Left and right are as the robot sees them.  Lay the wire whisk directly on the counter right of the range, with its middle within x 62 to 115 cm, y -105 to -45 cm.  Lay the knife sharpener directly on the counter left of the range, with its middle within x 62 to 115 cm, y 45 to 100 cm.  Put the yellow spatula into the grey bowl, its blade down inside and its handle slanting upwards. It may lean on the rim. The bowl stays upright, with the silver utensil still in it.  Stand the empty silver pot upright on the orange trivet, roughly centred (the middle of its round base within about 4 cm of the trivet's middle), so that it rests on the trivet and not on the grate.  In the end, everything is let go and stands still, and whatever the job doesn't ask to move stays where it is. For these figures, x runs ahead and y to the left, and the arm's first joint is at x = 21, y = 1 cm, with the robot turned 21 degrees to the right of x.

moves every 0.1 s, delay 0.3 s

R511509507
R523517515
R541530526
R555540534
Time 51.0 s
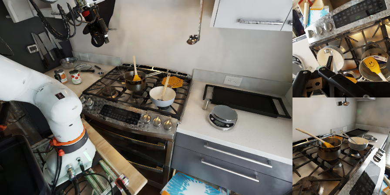C537 R443558439528596491434526571089e385501333

R564547540500500501500
R567550543
R568549546499499502490
R567546548499499502490
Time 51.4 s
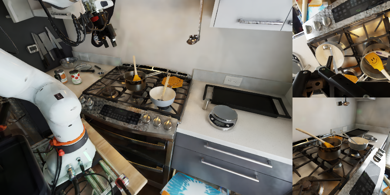C537 R455567447528596492435525572089e391498341

R566541553500499502480
R567539556501500502488
R567538558501501502477
R568537560501501502487
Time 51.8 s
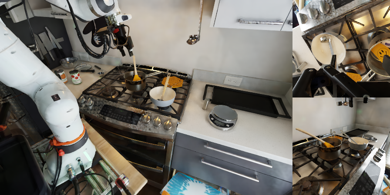C537 R473580456527596492434525571078e404494355

R568537562501502502476
R569537563502502503485
R571537562502502503476
R574536561502502503483
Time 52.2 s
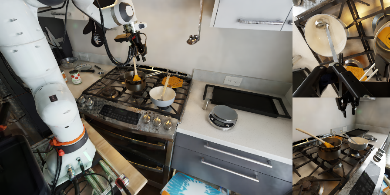C537 R494594471526596492434524571054e426498372

R576537559502502503489
R575538557501502504500
R575540551500501504500
R575542548500501505500
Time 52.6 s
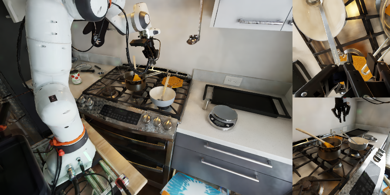C537 R513605486523597494434520572029e446509386

R574545536500501505500
R573547526500501505500
R561542513500500504500
R550536504500500503500
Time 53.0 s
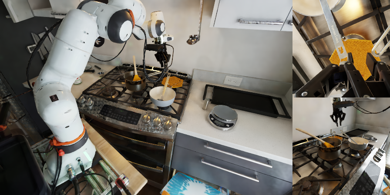C537 R531616496518598495434516574029e460526397

R530521502
R516506503
R506496504
R501491504
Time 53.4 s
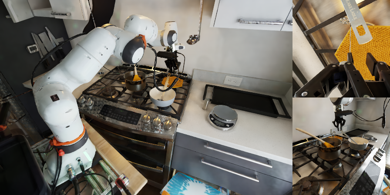C537 R549632498513599495435512575029e470547405

R500491503
R500493501
R501496500
hold
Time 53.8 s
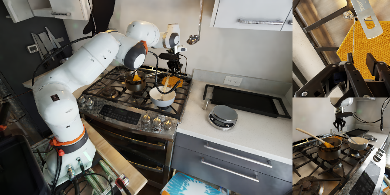C537 R551632499513599496435512575029e471552406

hold
hold
hold
hold
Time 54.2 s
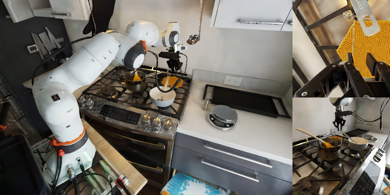C537 R551630500513599495434513574029e470552407

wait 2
R500509499
R501518499500500501500
R502535498
R503548499501499502500
R505550501
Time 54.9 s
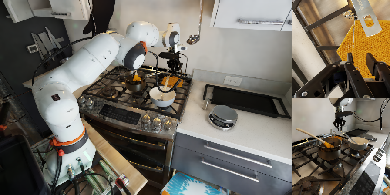C537 R551632499513599495434512574029e470554407

R507547502
R507537503
R508528504
R507520505
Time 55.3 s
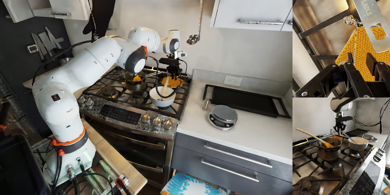C537 R551644498511599493434512574029e471558408

R507515505
R506512505502500499487
R505510505502500499487
R505507505502500499490
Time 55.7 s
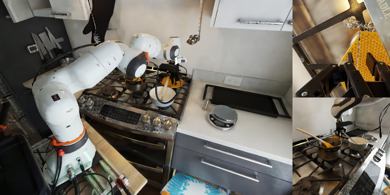C537 R551653497510599494433511574029e472564408

R504504505
R503504503502500499485
R503504503502500499485
R502504502502500499487
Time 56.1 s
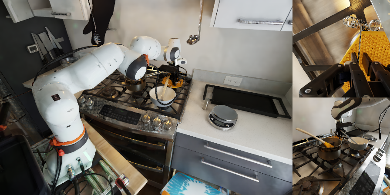C537 R552655498510599494433511574015e472566409

R503504502
R502504502e501501499
R501504501
R500499499
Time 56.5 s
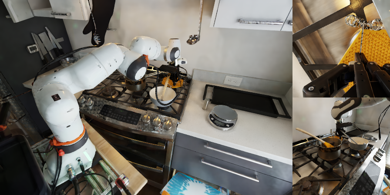C537 R553655498511599495433511574004e472567409

R500495498
R500487493
R500480488
R500474480
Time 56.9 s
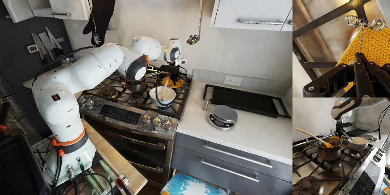C537 R553655499511599496433510574004e472567408

R499469473
R496472477
R492478482
R489484490
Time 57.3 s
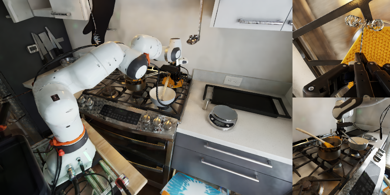C537 R555653497512599498434510574004e473563407

R487489495
R489491497
R490490497
R493490497
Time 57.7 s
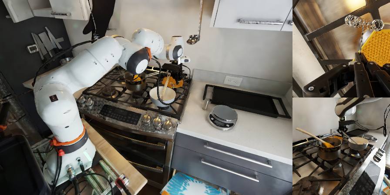C537 R556649493512599497434511574004e474556404

R496492497
R498496497
R499500498
R500503499
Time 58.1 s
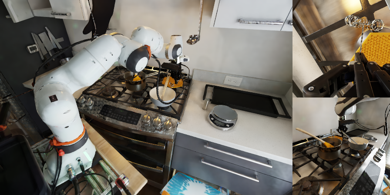C537 R554647492511599497433510574004e474553403

R500503500
R501502501
R502501501
R502500501
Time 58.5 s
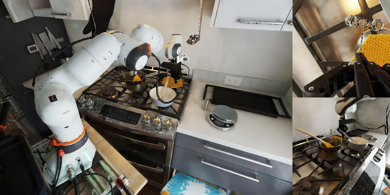C537 R553646492511599497433510574004e474552402

R502500501
R502500501
R502500501
R502500501
R504484483499497500497
R506468464499495500497
R507454444499492501497
R506445430499490501497
R503452420499488501497
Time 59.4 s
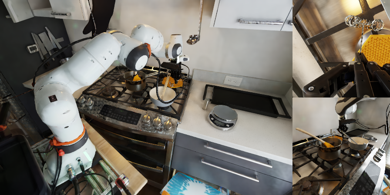C537 R554646491511599496433510574004e474550401

R499463415500487501497
R498482412500485501497
R498496411500483502497
R503504411501481501497
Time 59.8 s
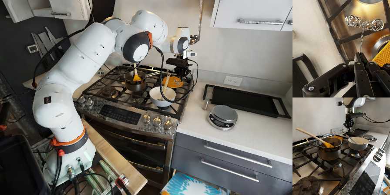C537 R561632474512599496428511569004e475536390

R507506413502480501497
R513508420502478500497
R518509426502476500497
R523520438502475501497
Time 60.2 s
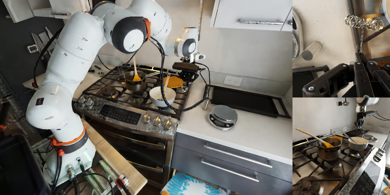C537 R565629448512599497418512557004e474523375

R527531447502474501497
R528542459501476503497
R530552467501477505497
R525554479500483505497
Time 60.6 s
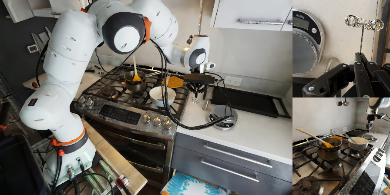C537 R574634422512599499407512534004e476521364

R523553487500488504497
R518547495501492503497
R514541500501495501497
R513532502501497500497e513524508
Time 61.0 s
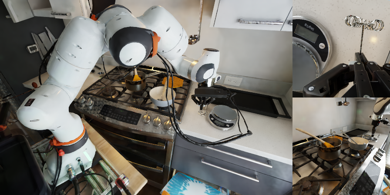C537 R578647412507600500402507519004e481527359

R512526502
R511520502
R510517503
R510514503
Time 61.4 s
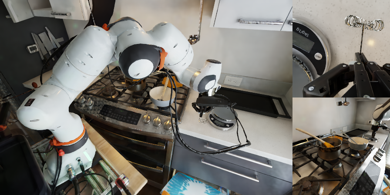C537 R579659411503600500401503515004e486535359

R510512502
R510509502
R510506501
R510504501500498498525
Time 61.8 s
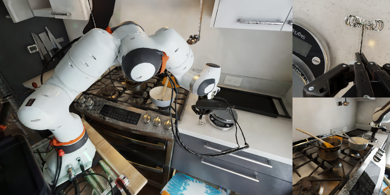C537 R579663411503600500401503515004e488538360

R509503501500498498525
R509503501500498498523
R508504501500498498514
R507504501500498498505
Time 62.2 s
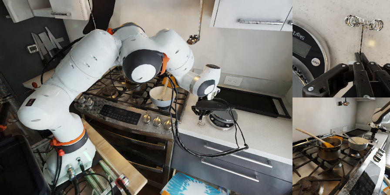C537 R579664411503600500401503515010e488539360

R505503502
R502502502
hold
hold
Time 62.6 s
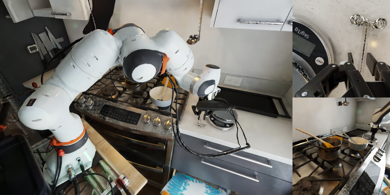C537 R581665411505600500401505513029e488539361

hold
hold
R498487500
R497474499
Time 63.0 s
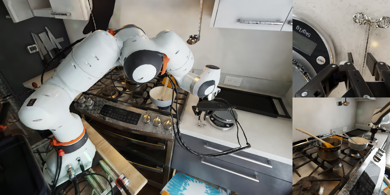C537 R582665412506600500401506513029e489540362

R491461505500499501500
R482452510
R465447523499497503500
R449446532498496503500
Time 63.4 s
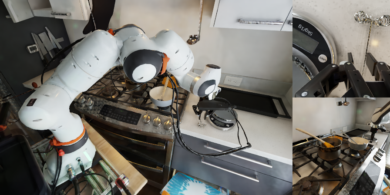C537 R583663412506600501401506513029e488539362

R436450540497495504500
R429454543497496503500
R426459545496497503500
R426463544496498503500
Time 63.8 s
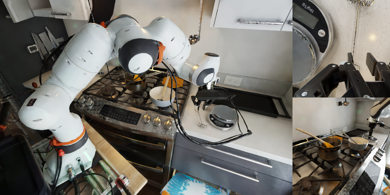C537 R577648424506600504401506508029e483531364

R427466543496498502506
R429468542496498502506
R430470542496498502508
R430471542496499502500
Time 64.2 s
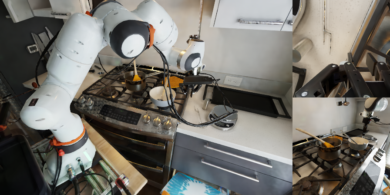C537 R561639440504600504400504504029e476523368

R431473543496499501506
R432474543495499501500
R433475543495498501508
R435475544496498501500
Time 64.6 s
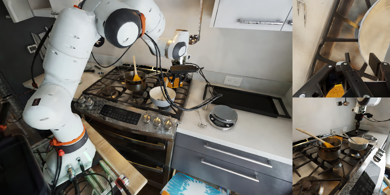C537 R541630461502600504400503499038e468517374

R437474545496499500506
R440474547496499500500
R441474548496499500500
R442475549497499500500
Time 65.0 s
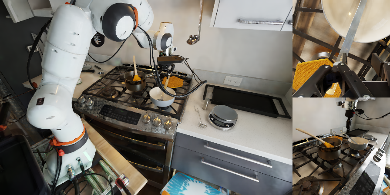C537 R524625476501600503400502495046e463515379

R444476551497498500500
R445479552497498500500
R447481554497498501500
R448482555497499500500
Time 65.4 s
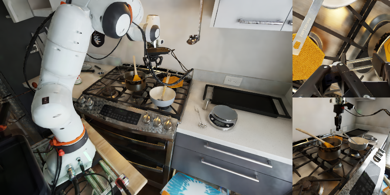C537 R505617493501600503400501491048e458515386

R452483554497499500500e490527541
R454483553497499500500
R464486545497500499500
R473488538497501499500
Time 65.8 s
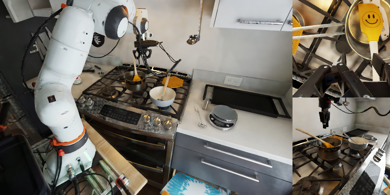C537 R484610512499600503401499486048e454519396

R490494522497502498500
R502498510497503498500
R510500501497503498500
R512500497497504497500
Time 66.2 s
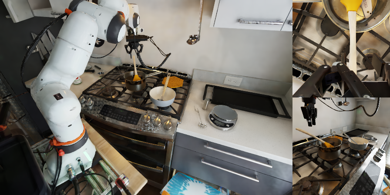C537 R472606524498600503402498483048e450525405

R510499495497503497500
R508499495496503497500
R505498496497502498500
R502499498
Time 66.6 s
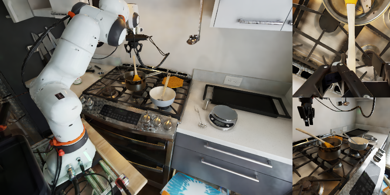C537 R472606527497600503401498483048e450528408

hold
hold
hold
hold
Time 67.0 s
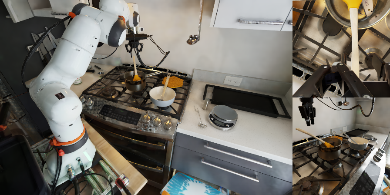C537 R473606526500600500401500485048e450529408

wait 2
R499508498
R498517496
R497532494500499500500
R497544492501498500500
R498546493
R500544494
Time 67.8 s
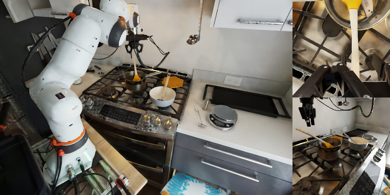C537 R473608525499600499401499485048e450529409

R502535495
R502527496
R503520497
R503516497
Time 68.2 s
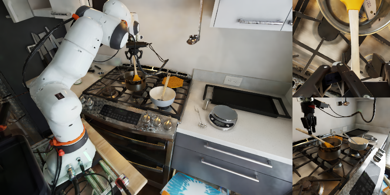C537 R472622524498600499401498484048e452531409

R503513497
R503512497
R503508497
R503506497
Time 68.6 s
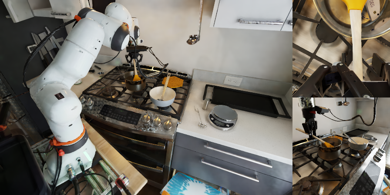C537 R472627524498600499401498484048e453533410

R503504498502500499460
R503503498502500499460
R503503498502500499460
R503503498502500499464
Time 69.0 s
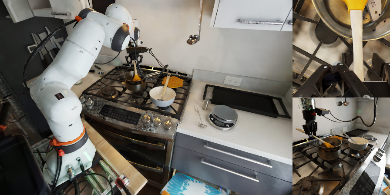C537 R471628524498600499401498484046e453533410

R503502497501500499474
R502501496501500499484
R501494497500500499485
R500488498500500499485
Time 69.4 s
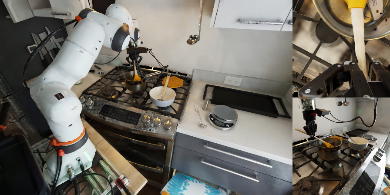C537 R472629525499600500401499484016e454533410

R500475502499500499485
R499463505
R497447508
R494436511
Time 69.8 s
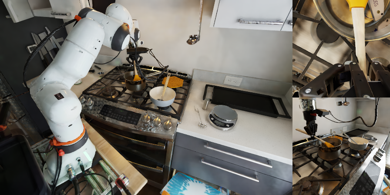C537 R472628524499600501401499484015e453532409

R492436513
R490441513
R490461510499499504490
R491478506499499504490
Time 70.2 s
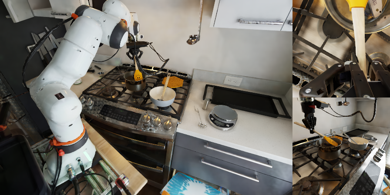C537 R474614526503600501401503484015e451530409

R492491503498498505490
R493496501498498505490
R493497502498498505490
R493497503499498505490
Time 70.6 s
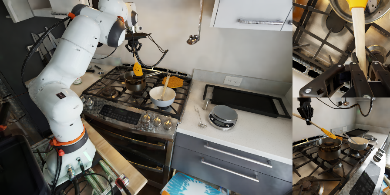C537 R473605528504600502401504485015e449529410

R494496504499499504490
R497496505
R500495505
R501496504
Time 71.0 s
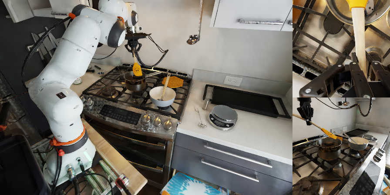C537 R471605528501600500401501484015e449530410

R502497502
hold
hold
hold
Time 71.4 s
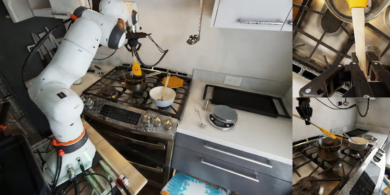C537 R471604529499600500401499484015e449532411

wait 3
R502498486500495499490
R505496474499489498490
R510495451499480497490
R516494432499474495490
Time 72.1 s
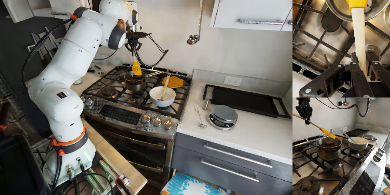C537 R471604529499600500401499483015e449531410

R520498413498469493490
R521504399497466492490
R520513392497465492490
R520520389496465491490
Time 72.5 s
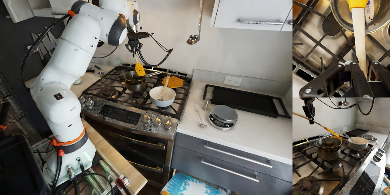C537 R475602518499600499408499461015e451522401

R520527389496465491490
R520531391496466491490
R520536395496466491490
R521539400496467491490
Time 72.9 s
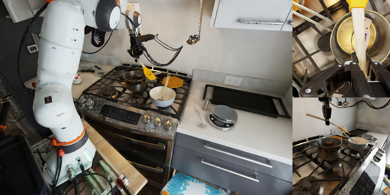C537 R481606493503600497428500430015e447508384

R519541414497469491490
R517542429497472492490
R513540451498480493490
R511537469499486494490
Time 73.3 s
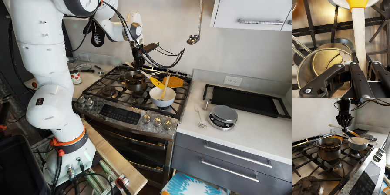C537 R486616470507600495453499412015e437500374

R510531483500492495490
R508528492502495496490
R507525497502498498490
R506522499503500498490
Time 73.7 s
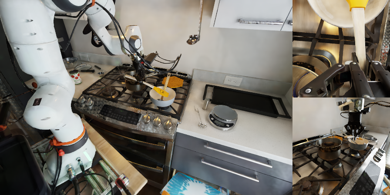C537 R489629455513599493472497404015e435498372

R504518500502500498490
R503515501503500498490
R502510502502501498490
R501507502502501498490
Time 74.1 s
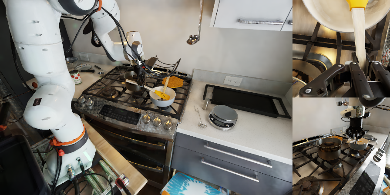C537 R490635454513599494474497403015e439500372

R501504502502501498490
R501503502503501498490
R502502502503500498490
R502502502502501498490
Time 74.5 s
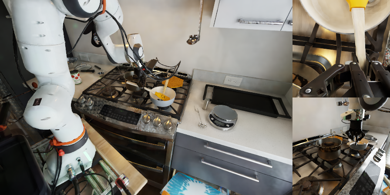C537 R490637454513599494474497403015e441500372

R501502500
R500503499
R499502499
hold
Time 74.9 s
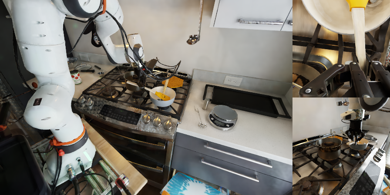C537 R491637454514599495474499404015e441501373

hold
hold
hold
R500499500500499499528
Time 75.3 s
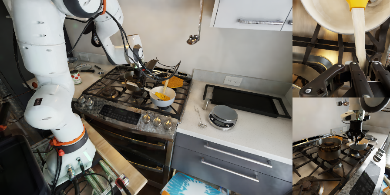C537 R491637454515599495473499404015e441501373

R500499500500499499528
R500499500500500500527
R500499499500500500518
R500499499500500500509
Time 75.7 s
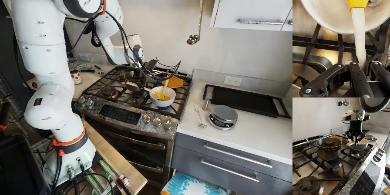C537 R491637454515599496474500404020e441501373

hold
hold
hold
R498487500
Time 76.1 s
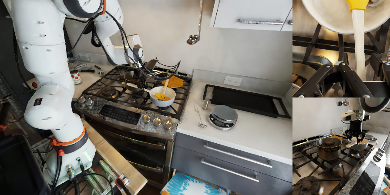C537 R491637454515599496474500403043e441501373

R496475500
R491468508501506502500
R487464514500512504500
R480465530499521507500
R474468547499529511500
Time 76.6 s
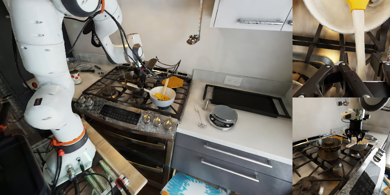C537 R491635455515599497472501404043e440500373

R468475566499536514508
R464483579499540517507
R464494582498542518506
R468503581496543519500
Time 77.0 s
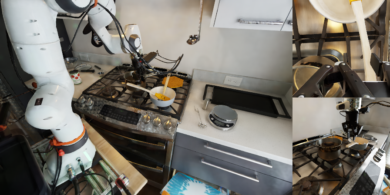C537 R486625463511599496453501412043e436499373

R476509567495536518500
R483511555495529516500
R491510536496518512500
R496506521497511508500
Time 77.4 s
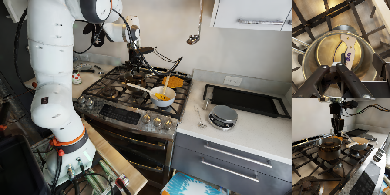C537 R474619487496600495419493441050e446507383

R498502510497505506500
R499499504497503504500
R499498502497502504500
R499499502498501503500
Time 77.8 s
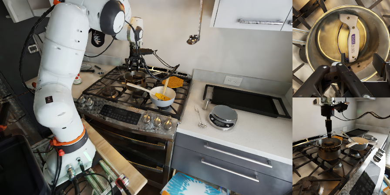C537 R472622495488599495413487453050e453513389

R499500502498501503500
R499502502
R500502501
hold
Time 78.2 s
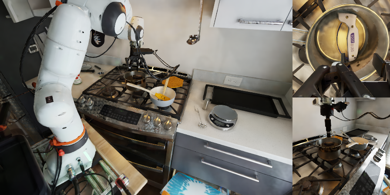C537 R472621495486599493412485455050e454515390

hold
hold
R500498499
R499499499
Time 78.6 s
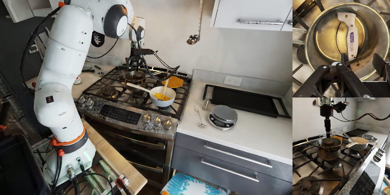C537 R472622496484598492412483455050e455516391

R498508497500498500500
R497518495499497501500
R496536493499496502500
R495551492499495503500
R496557494500495502500
R497558496501495500500
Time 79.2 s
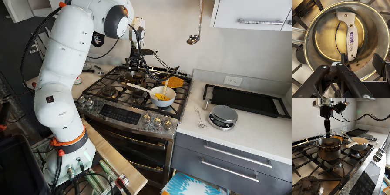C537 R471624496484598491413481455050e455517392

R497550498502496499500
R496541498502497498500
R496532498503497498500
R497526498503498497500
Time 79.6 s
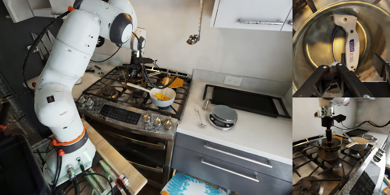C537 R469640493480597488414476454050e459522395

R498521498503498497500
R498519498502498497500
R499516498502499497500
R500515499502499497500
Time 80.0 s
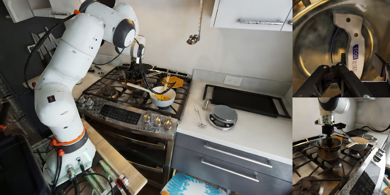C537 R467648493479597488415476453050e461526397

R501513500502499497500
R502512500503499497500
R504510502504499494500
R506509504506499492500
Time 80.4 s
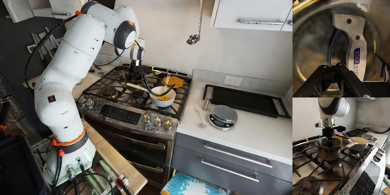C537 R467652492479597488415476452050e462527398

R507508504506499490494
R507506503507499489494
R505506500505499491500
R503505497504499493500
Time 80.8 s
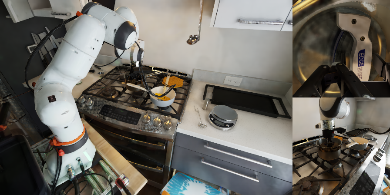C537 R468654493482598490415480452049e462527398

R502505496503499495460
R502505496503499496460
R501504495502499497460
R499504494501499497469
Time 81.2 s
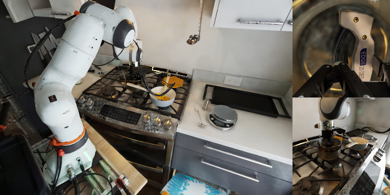C537 R469654495488599493414486452041e460526398

R499499494501499498470
R499493494501499498470
R499481494
R500469496
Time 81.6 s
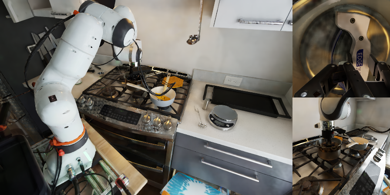C537 R470654495490599495413489451031e460525398

R501454498
R500443498
R498436497
R497433495
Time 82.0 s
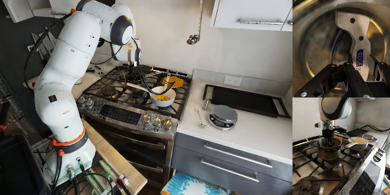C537 R470652494492600495414491450031e458523397

R497437495499499503490
R497442495499498503490
R497458496499498503490
R497472498499498503490
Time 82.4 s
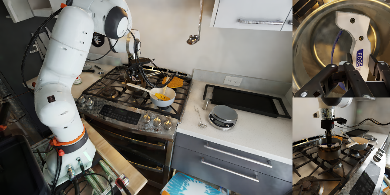C537 R470637495493600496413492452031e454517393

R496483499499498504490
R495488500500498505490
R496489501500498505490
R496489501500498504490
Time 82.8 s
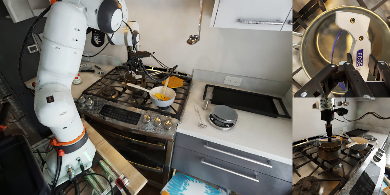C537 R471627493495600495413493452031e451512389

R498490502500498503490
R499492503
R499495503
R499498502
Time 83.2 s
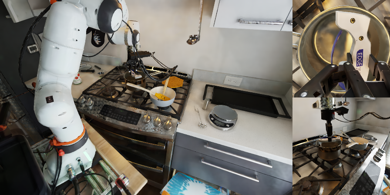C537 R470626493492600495413491451031e451512389

hold
hold
hold
hold
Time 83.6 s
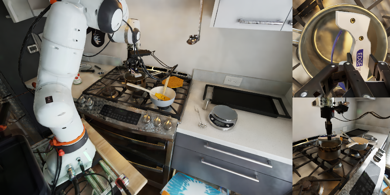C537 R469624493491599495414490450031e451512389

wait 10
R487498501
R473496502
R448495503
R428496503500499499490
R413499501
R407501500501498497490
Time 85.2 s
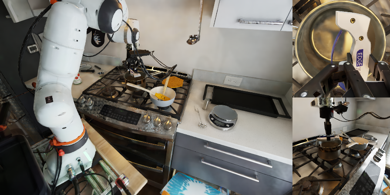C537 R464624495490599495414489449031e450512389

R407504499502499496490
R409507499502499496490
R411511499502499496490
R413514500502499496490
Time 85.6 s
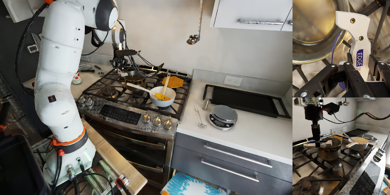C537 R436625498489599494416488446031e444511392

R415517502503499496490
R414520505503499497490
R413524507502499497490
R413527509502499498490
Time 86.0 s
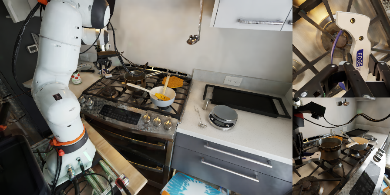C537 R407628498491599494417489445031e437511397

R413530513502499498490
R413533516502499499490
R416538517502499499490
R418543517502499499490e460543541
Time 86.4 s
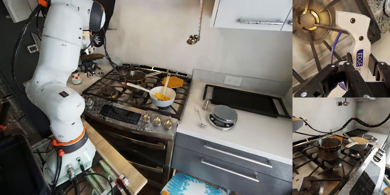C537 R383633498493600494419491443031e430514403

R432548517502499499490
R444550516502499499490
R466549515
R482546515
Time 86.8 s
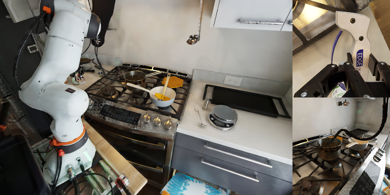C537 R358642499494600494420491440031e422523414

R494539514503501499490
R499532512503501499490
R499524510503501499490
R498518508503500499490
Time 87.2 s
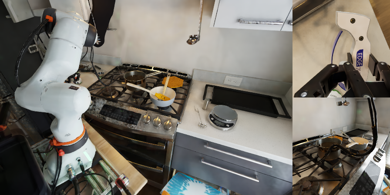C537 R346658500494600493421491439031e414534421

R497514507503500499490
R497512507503500499490
R498508506503501499490
R498505506503501499490
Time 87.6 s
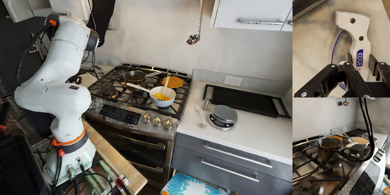C537 R347664501494600493421491439031e414539424

R498503506503501498520
R498502506504500498520
R498502505503500498520
R499502505503500498513
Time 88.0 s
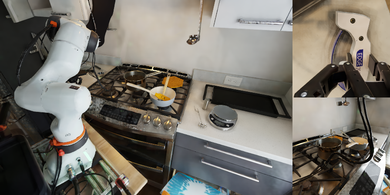C537 R346666502493600493421491439031e414540425

R500502503
R500502502
hold
hold
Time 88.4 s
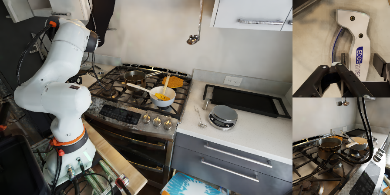C537 R346666503495600495421493439051e413540425

hold
hold
R501488500
R502476500
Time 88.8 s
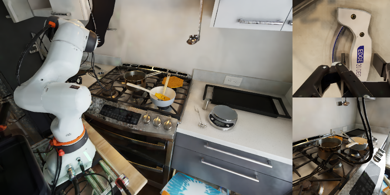C537 R346666503495600496421494439051e412540424

R510468499500502500500
R519462496499503499500
R538458489498505498500
R555455482497506497500
R570453477497507496500
R578452473497507496500
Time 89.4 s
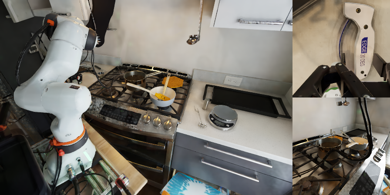C537 R349659507496600500419497441051e414536422

R582453469497506496500
R582455467497506495500
R582457466497506495500
R580459466498506495500
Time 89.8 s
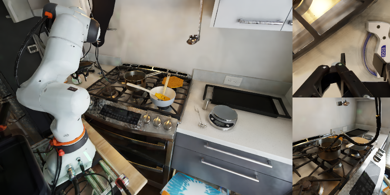C537 R366648508499600501415500448051e421526416

R580461466498507495500
R580463466498507495500
R579465467498508494500
R579468467499509494500
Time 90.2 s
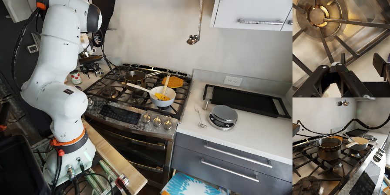C537 R391636505504600502411504455051e427515405

R579472468500511493500
R581476468500513493500
R578479470501513493500
R574482472501513494500
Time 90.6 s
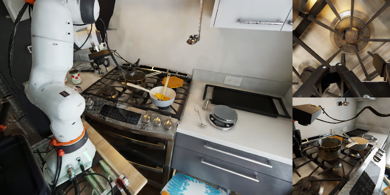C537 R419625500511599504406512467051e429506393

R560484476501510496500
R548486480501507497500
R526491484500503499500
R510496486
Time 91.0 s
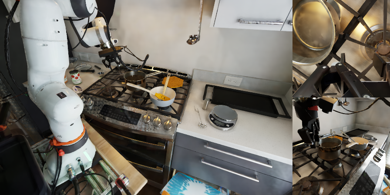C537 R441619496519598504404519480051e429503387

R500500488
R496502488
R496503488
R496503489
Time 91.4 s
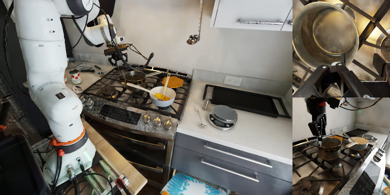C537 R452616494522598504403522486051e429501384

R497502490
R498500494
R499499497
hold
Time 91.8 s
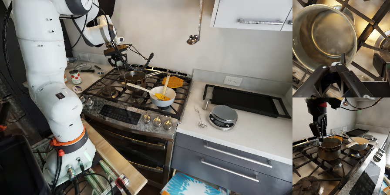C537 R451617492521598503404521484051e428501383

hold
hold
hold
hold
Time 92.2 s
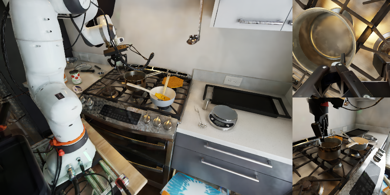C537 R451616491521598503404521484051e427500382

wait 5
R502509501
R503518501
R506531501500499500500
R509542501500498500500
R512544502
R512542503
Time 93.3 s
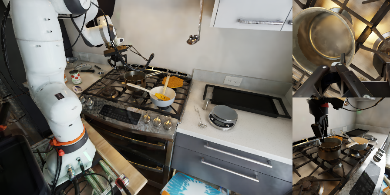C537 R451618491520598503403520483051e428501383

R510534504
R508528504
R507521504
R506517504
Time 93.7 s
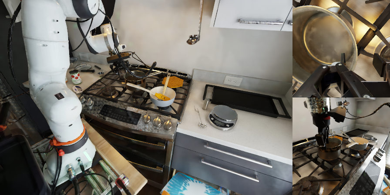C537 R453630491518598504404518481051e433504387

R505513504
R505511504501501497500
R504508504501500497500
R504506504
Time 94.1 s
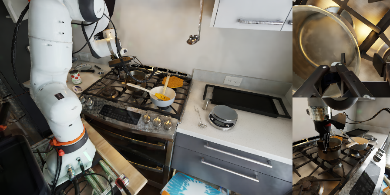C537 R454636491518598504403518481051e436506390

R503505503500501497460
R503504503500501497460
R503504503500501497460
R503503503500501497462
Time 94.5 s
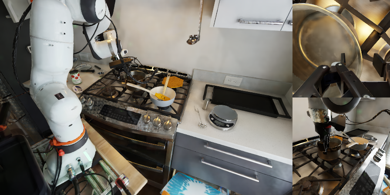C537 R454637491518598504404518481050e437507390

R502503503500501498472
R501502503500500499481
R501494503500500500489
R502487503500500500489
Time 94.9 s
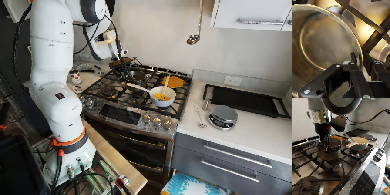C537 R455637491520598504404520482011e436507391

R507475505500500500489
R512464507
R512464506
R511468503
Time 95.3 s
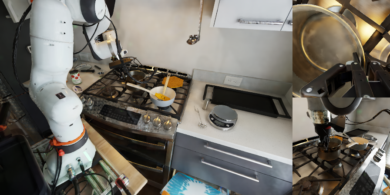C537 R455637492520598504404520482011e436507391

R508473498
R505477495
R504479494
R504478494
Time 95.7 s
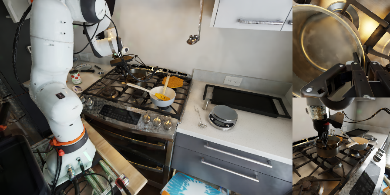C537 R457634495519598505404520483011e436507391

R504480495
R502484497
R501491498
R499499498
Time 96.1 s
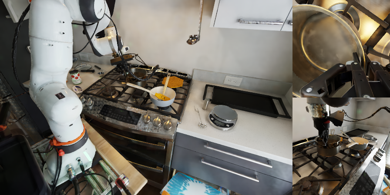C537 R458630494520598504404520482011e436506390

R499504498
R499506498
R499505499
R499504501
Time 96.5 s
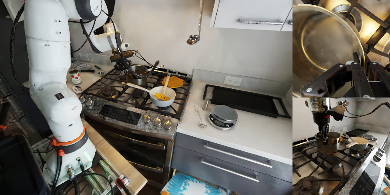C537 R458627494521598504404521482011e434504388

R499502503
R500501504
R500501504
R500501504
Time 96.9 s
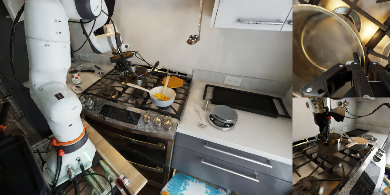C537 R458628492520598503404521482011e434504388

R500501504
R500501503
R500501502
hold
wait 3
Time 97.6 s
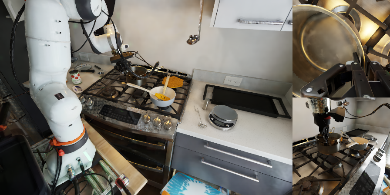C537 R458628493520598504404520481011e435505388

hold
R514498507
R527497513
R544495521
R557494527
R563493530
R565493533
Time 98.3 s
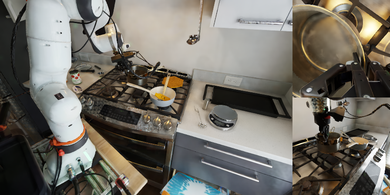C537 R463627496520598506404521483011e437506389

R563493534498498499490
R562493535498498499490
R563494533498498498490
R565495531497499498490
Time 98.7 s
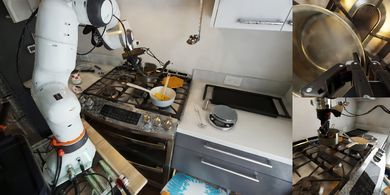C537 R479624503520598507404521484011e443510392

R567498528497499498490
R569500525497499498490
R571505520497498498490
R572509515497498498490
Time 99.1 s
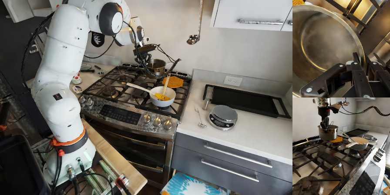C537 R497621511520598507404521484011e450518398

R569516508497498497490
R566521503497499497490
R553526500497499497490
R542528498497499498490
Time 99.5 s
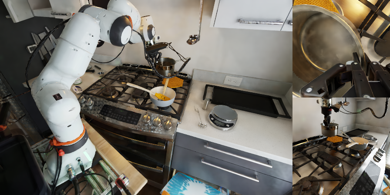C537 R517620516521598507404522483011e458529403

R526528499497498498490
R516526499497498498490
R508522501497498497490
R505519502498498497490
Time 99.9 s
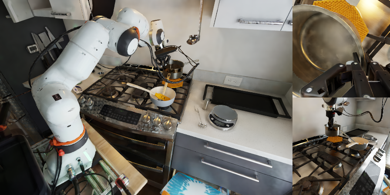C537 R533628515521597507404522484011e464539406

R504515502498498497490
R504513503498498497490
R504509503498498496490
R504506503499498496490
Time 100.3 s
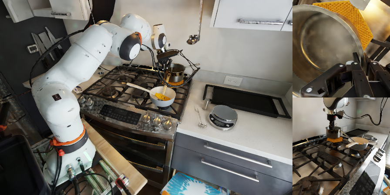C537 R534633514521598506404521483011e465543407

R503505503499498496490
R503504503499498496490
R503504502498499497490
R502504502498499497490
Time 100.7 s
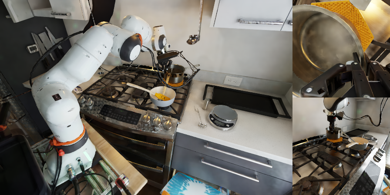C537 R534635514521598506404521483011e465544407

R502504502498499497490
R502503502
R501501501
hold
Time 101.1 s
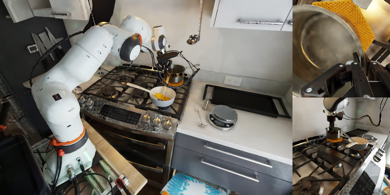C537 R535635514522597505404523482011e465544408

hold
hold
hold
hold
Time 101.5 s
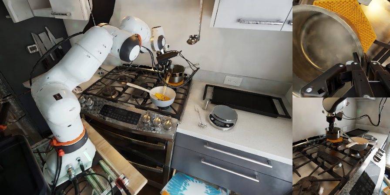C537 R535636515524597505405524481011e465545409

hold
hold
R499500499500500501529
R499500499500500501529
R497492498500500501528
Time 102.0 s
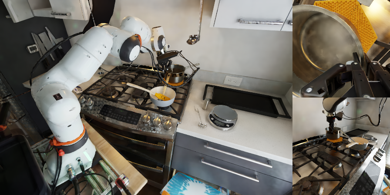C537 R535636515524597505405524481011e465545409

R491489496499500502519
R486482494499500502510
R482475492498500503500
R477470487498500503500
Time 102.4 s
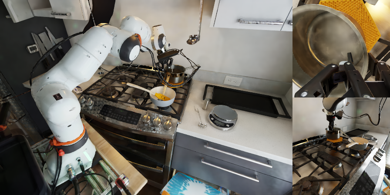C537 R537633516526596506405526482034e464544408

R473469481498500504500
R471475478498500504500
R471482475497500505500
R476494477497501505500
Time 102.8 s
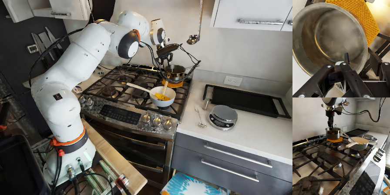C537 R536623517527596507406528482040e463540407

R480504480497501505500
R483511483498500505500
R485514486498500506500
R486514488499500506500
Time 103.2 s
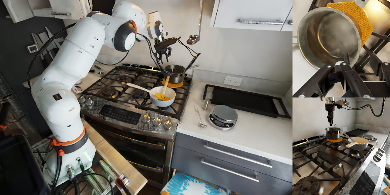C537 R532613515528596506406529482040e460533404

R487513489499500505500
R489510491499500504500
R491507494
R494504497
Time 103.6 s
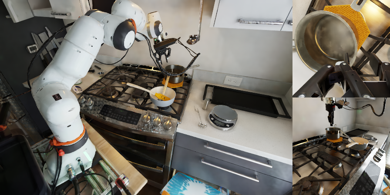C537 R530615512526596505405526482040e460531403

R497502500
hold
R502500502
R502500502
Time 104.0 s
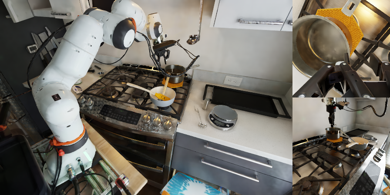C537 R528616510524597504405524482040e460530402

R502500502
R502500502
hold
hold
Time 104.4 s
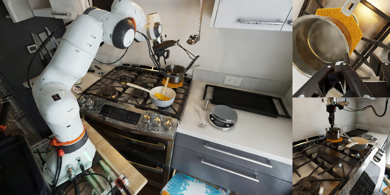C537 R528616510524597504405524482040e460529402

hold
hold
hold
hold
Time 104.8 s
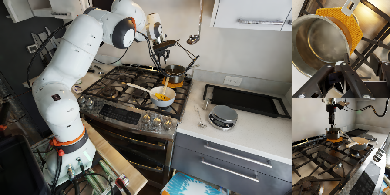C537 R528616511524597505405524482040e460529402

hold
hold
hold
hold
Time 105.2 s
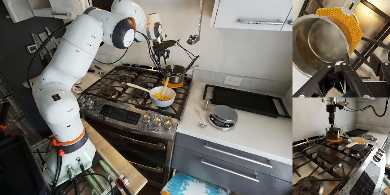C537 R528616511524597505405524482040e460529402

hold
hold
hold
R500502501
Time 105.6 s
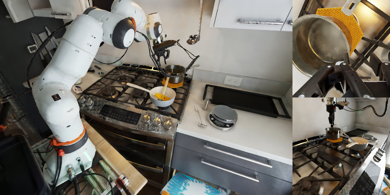C537 R528616511524597505405524482040e460529402

done
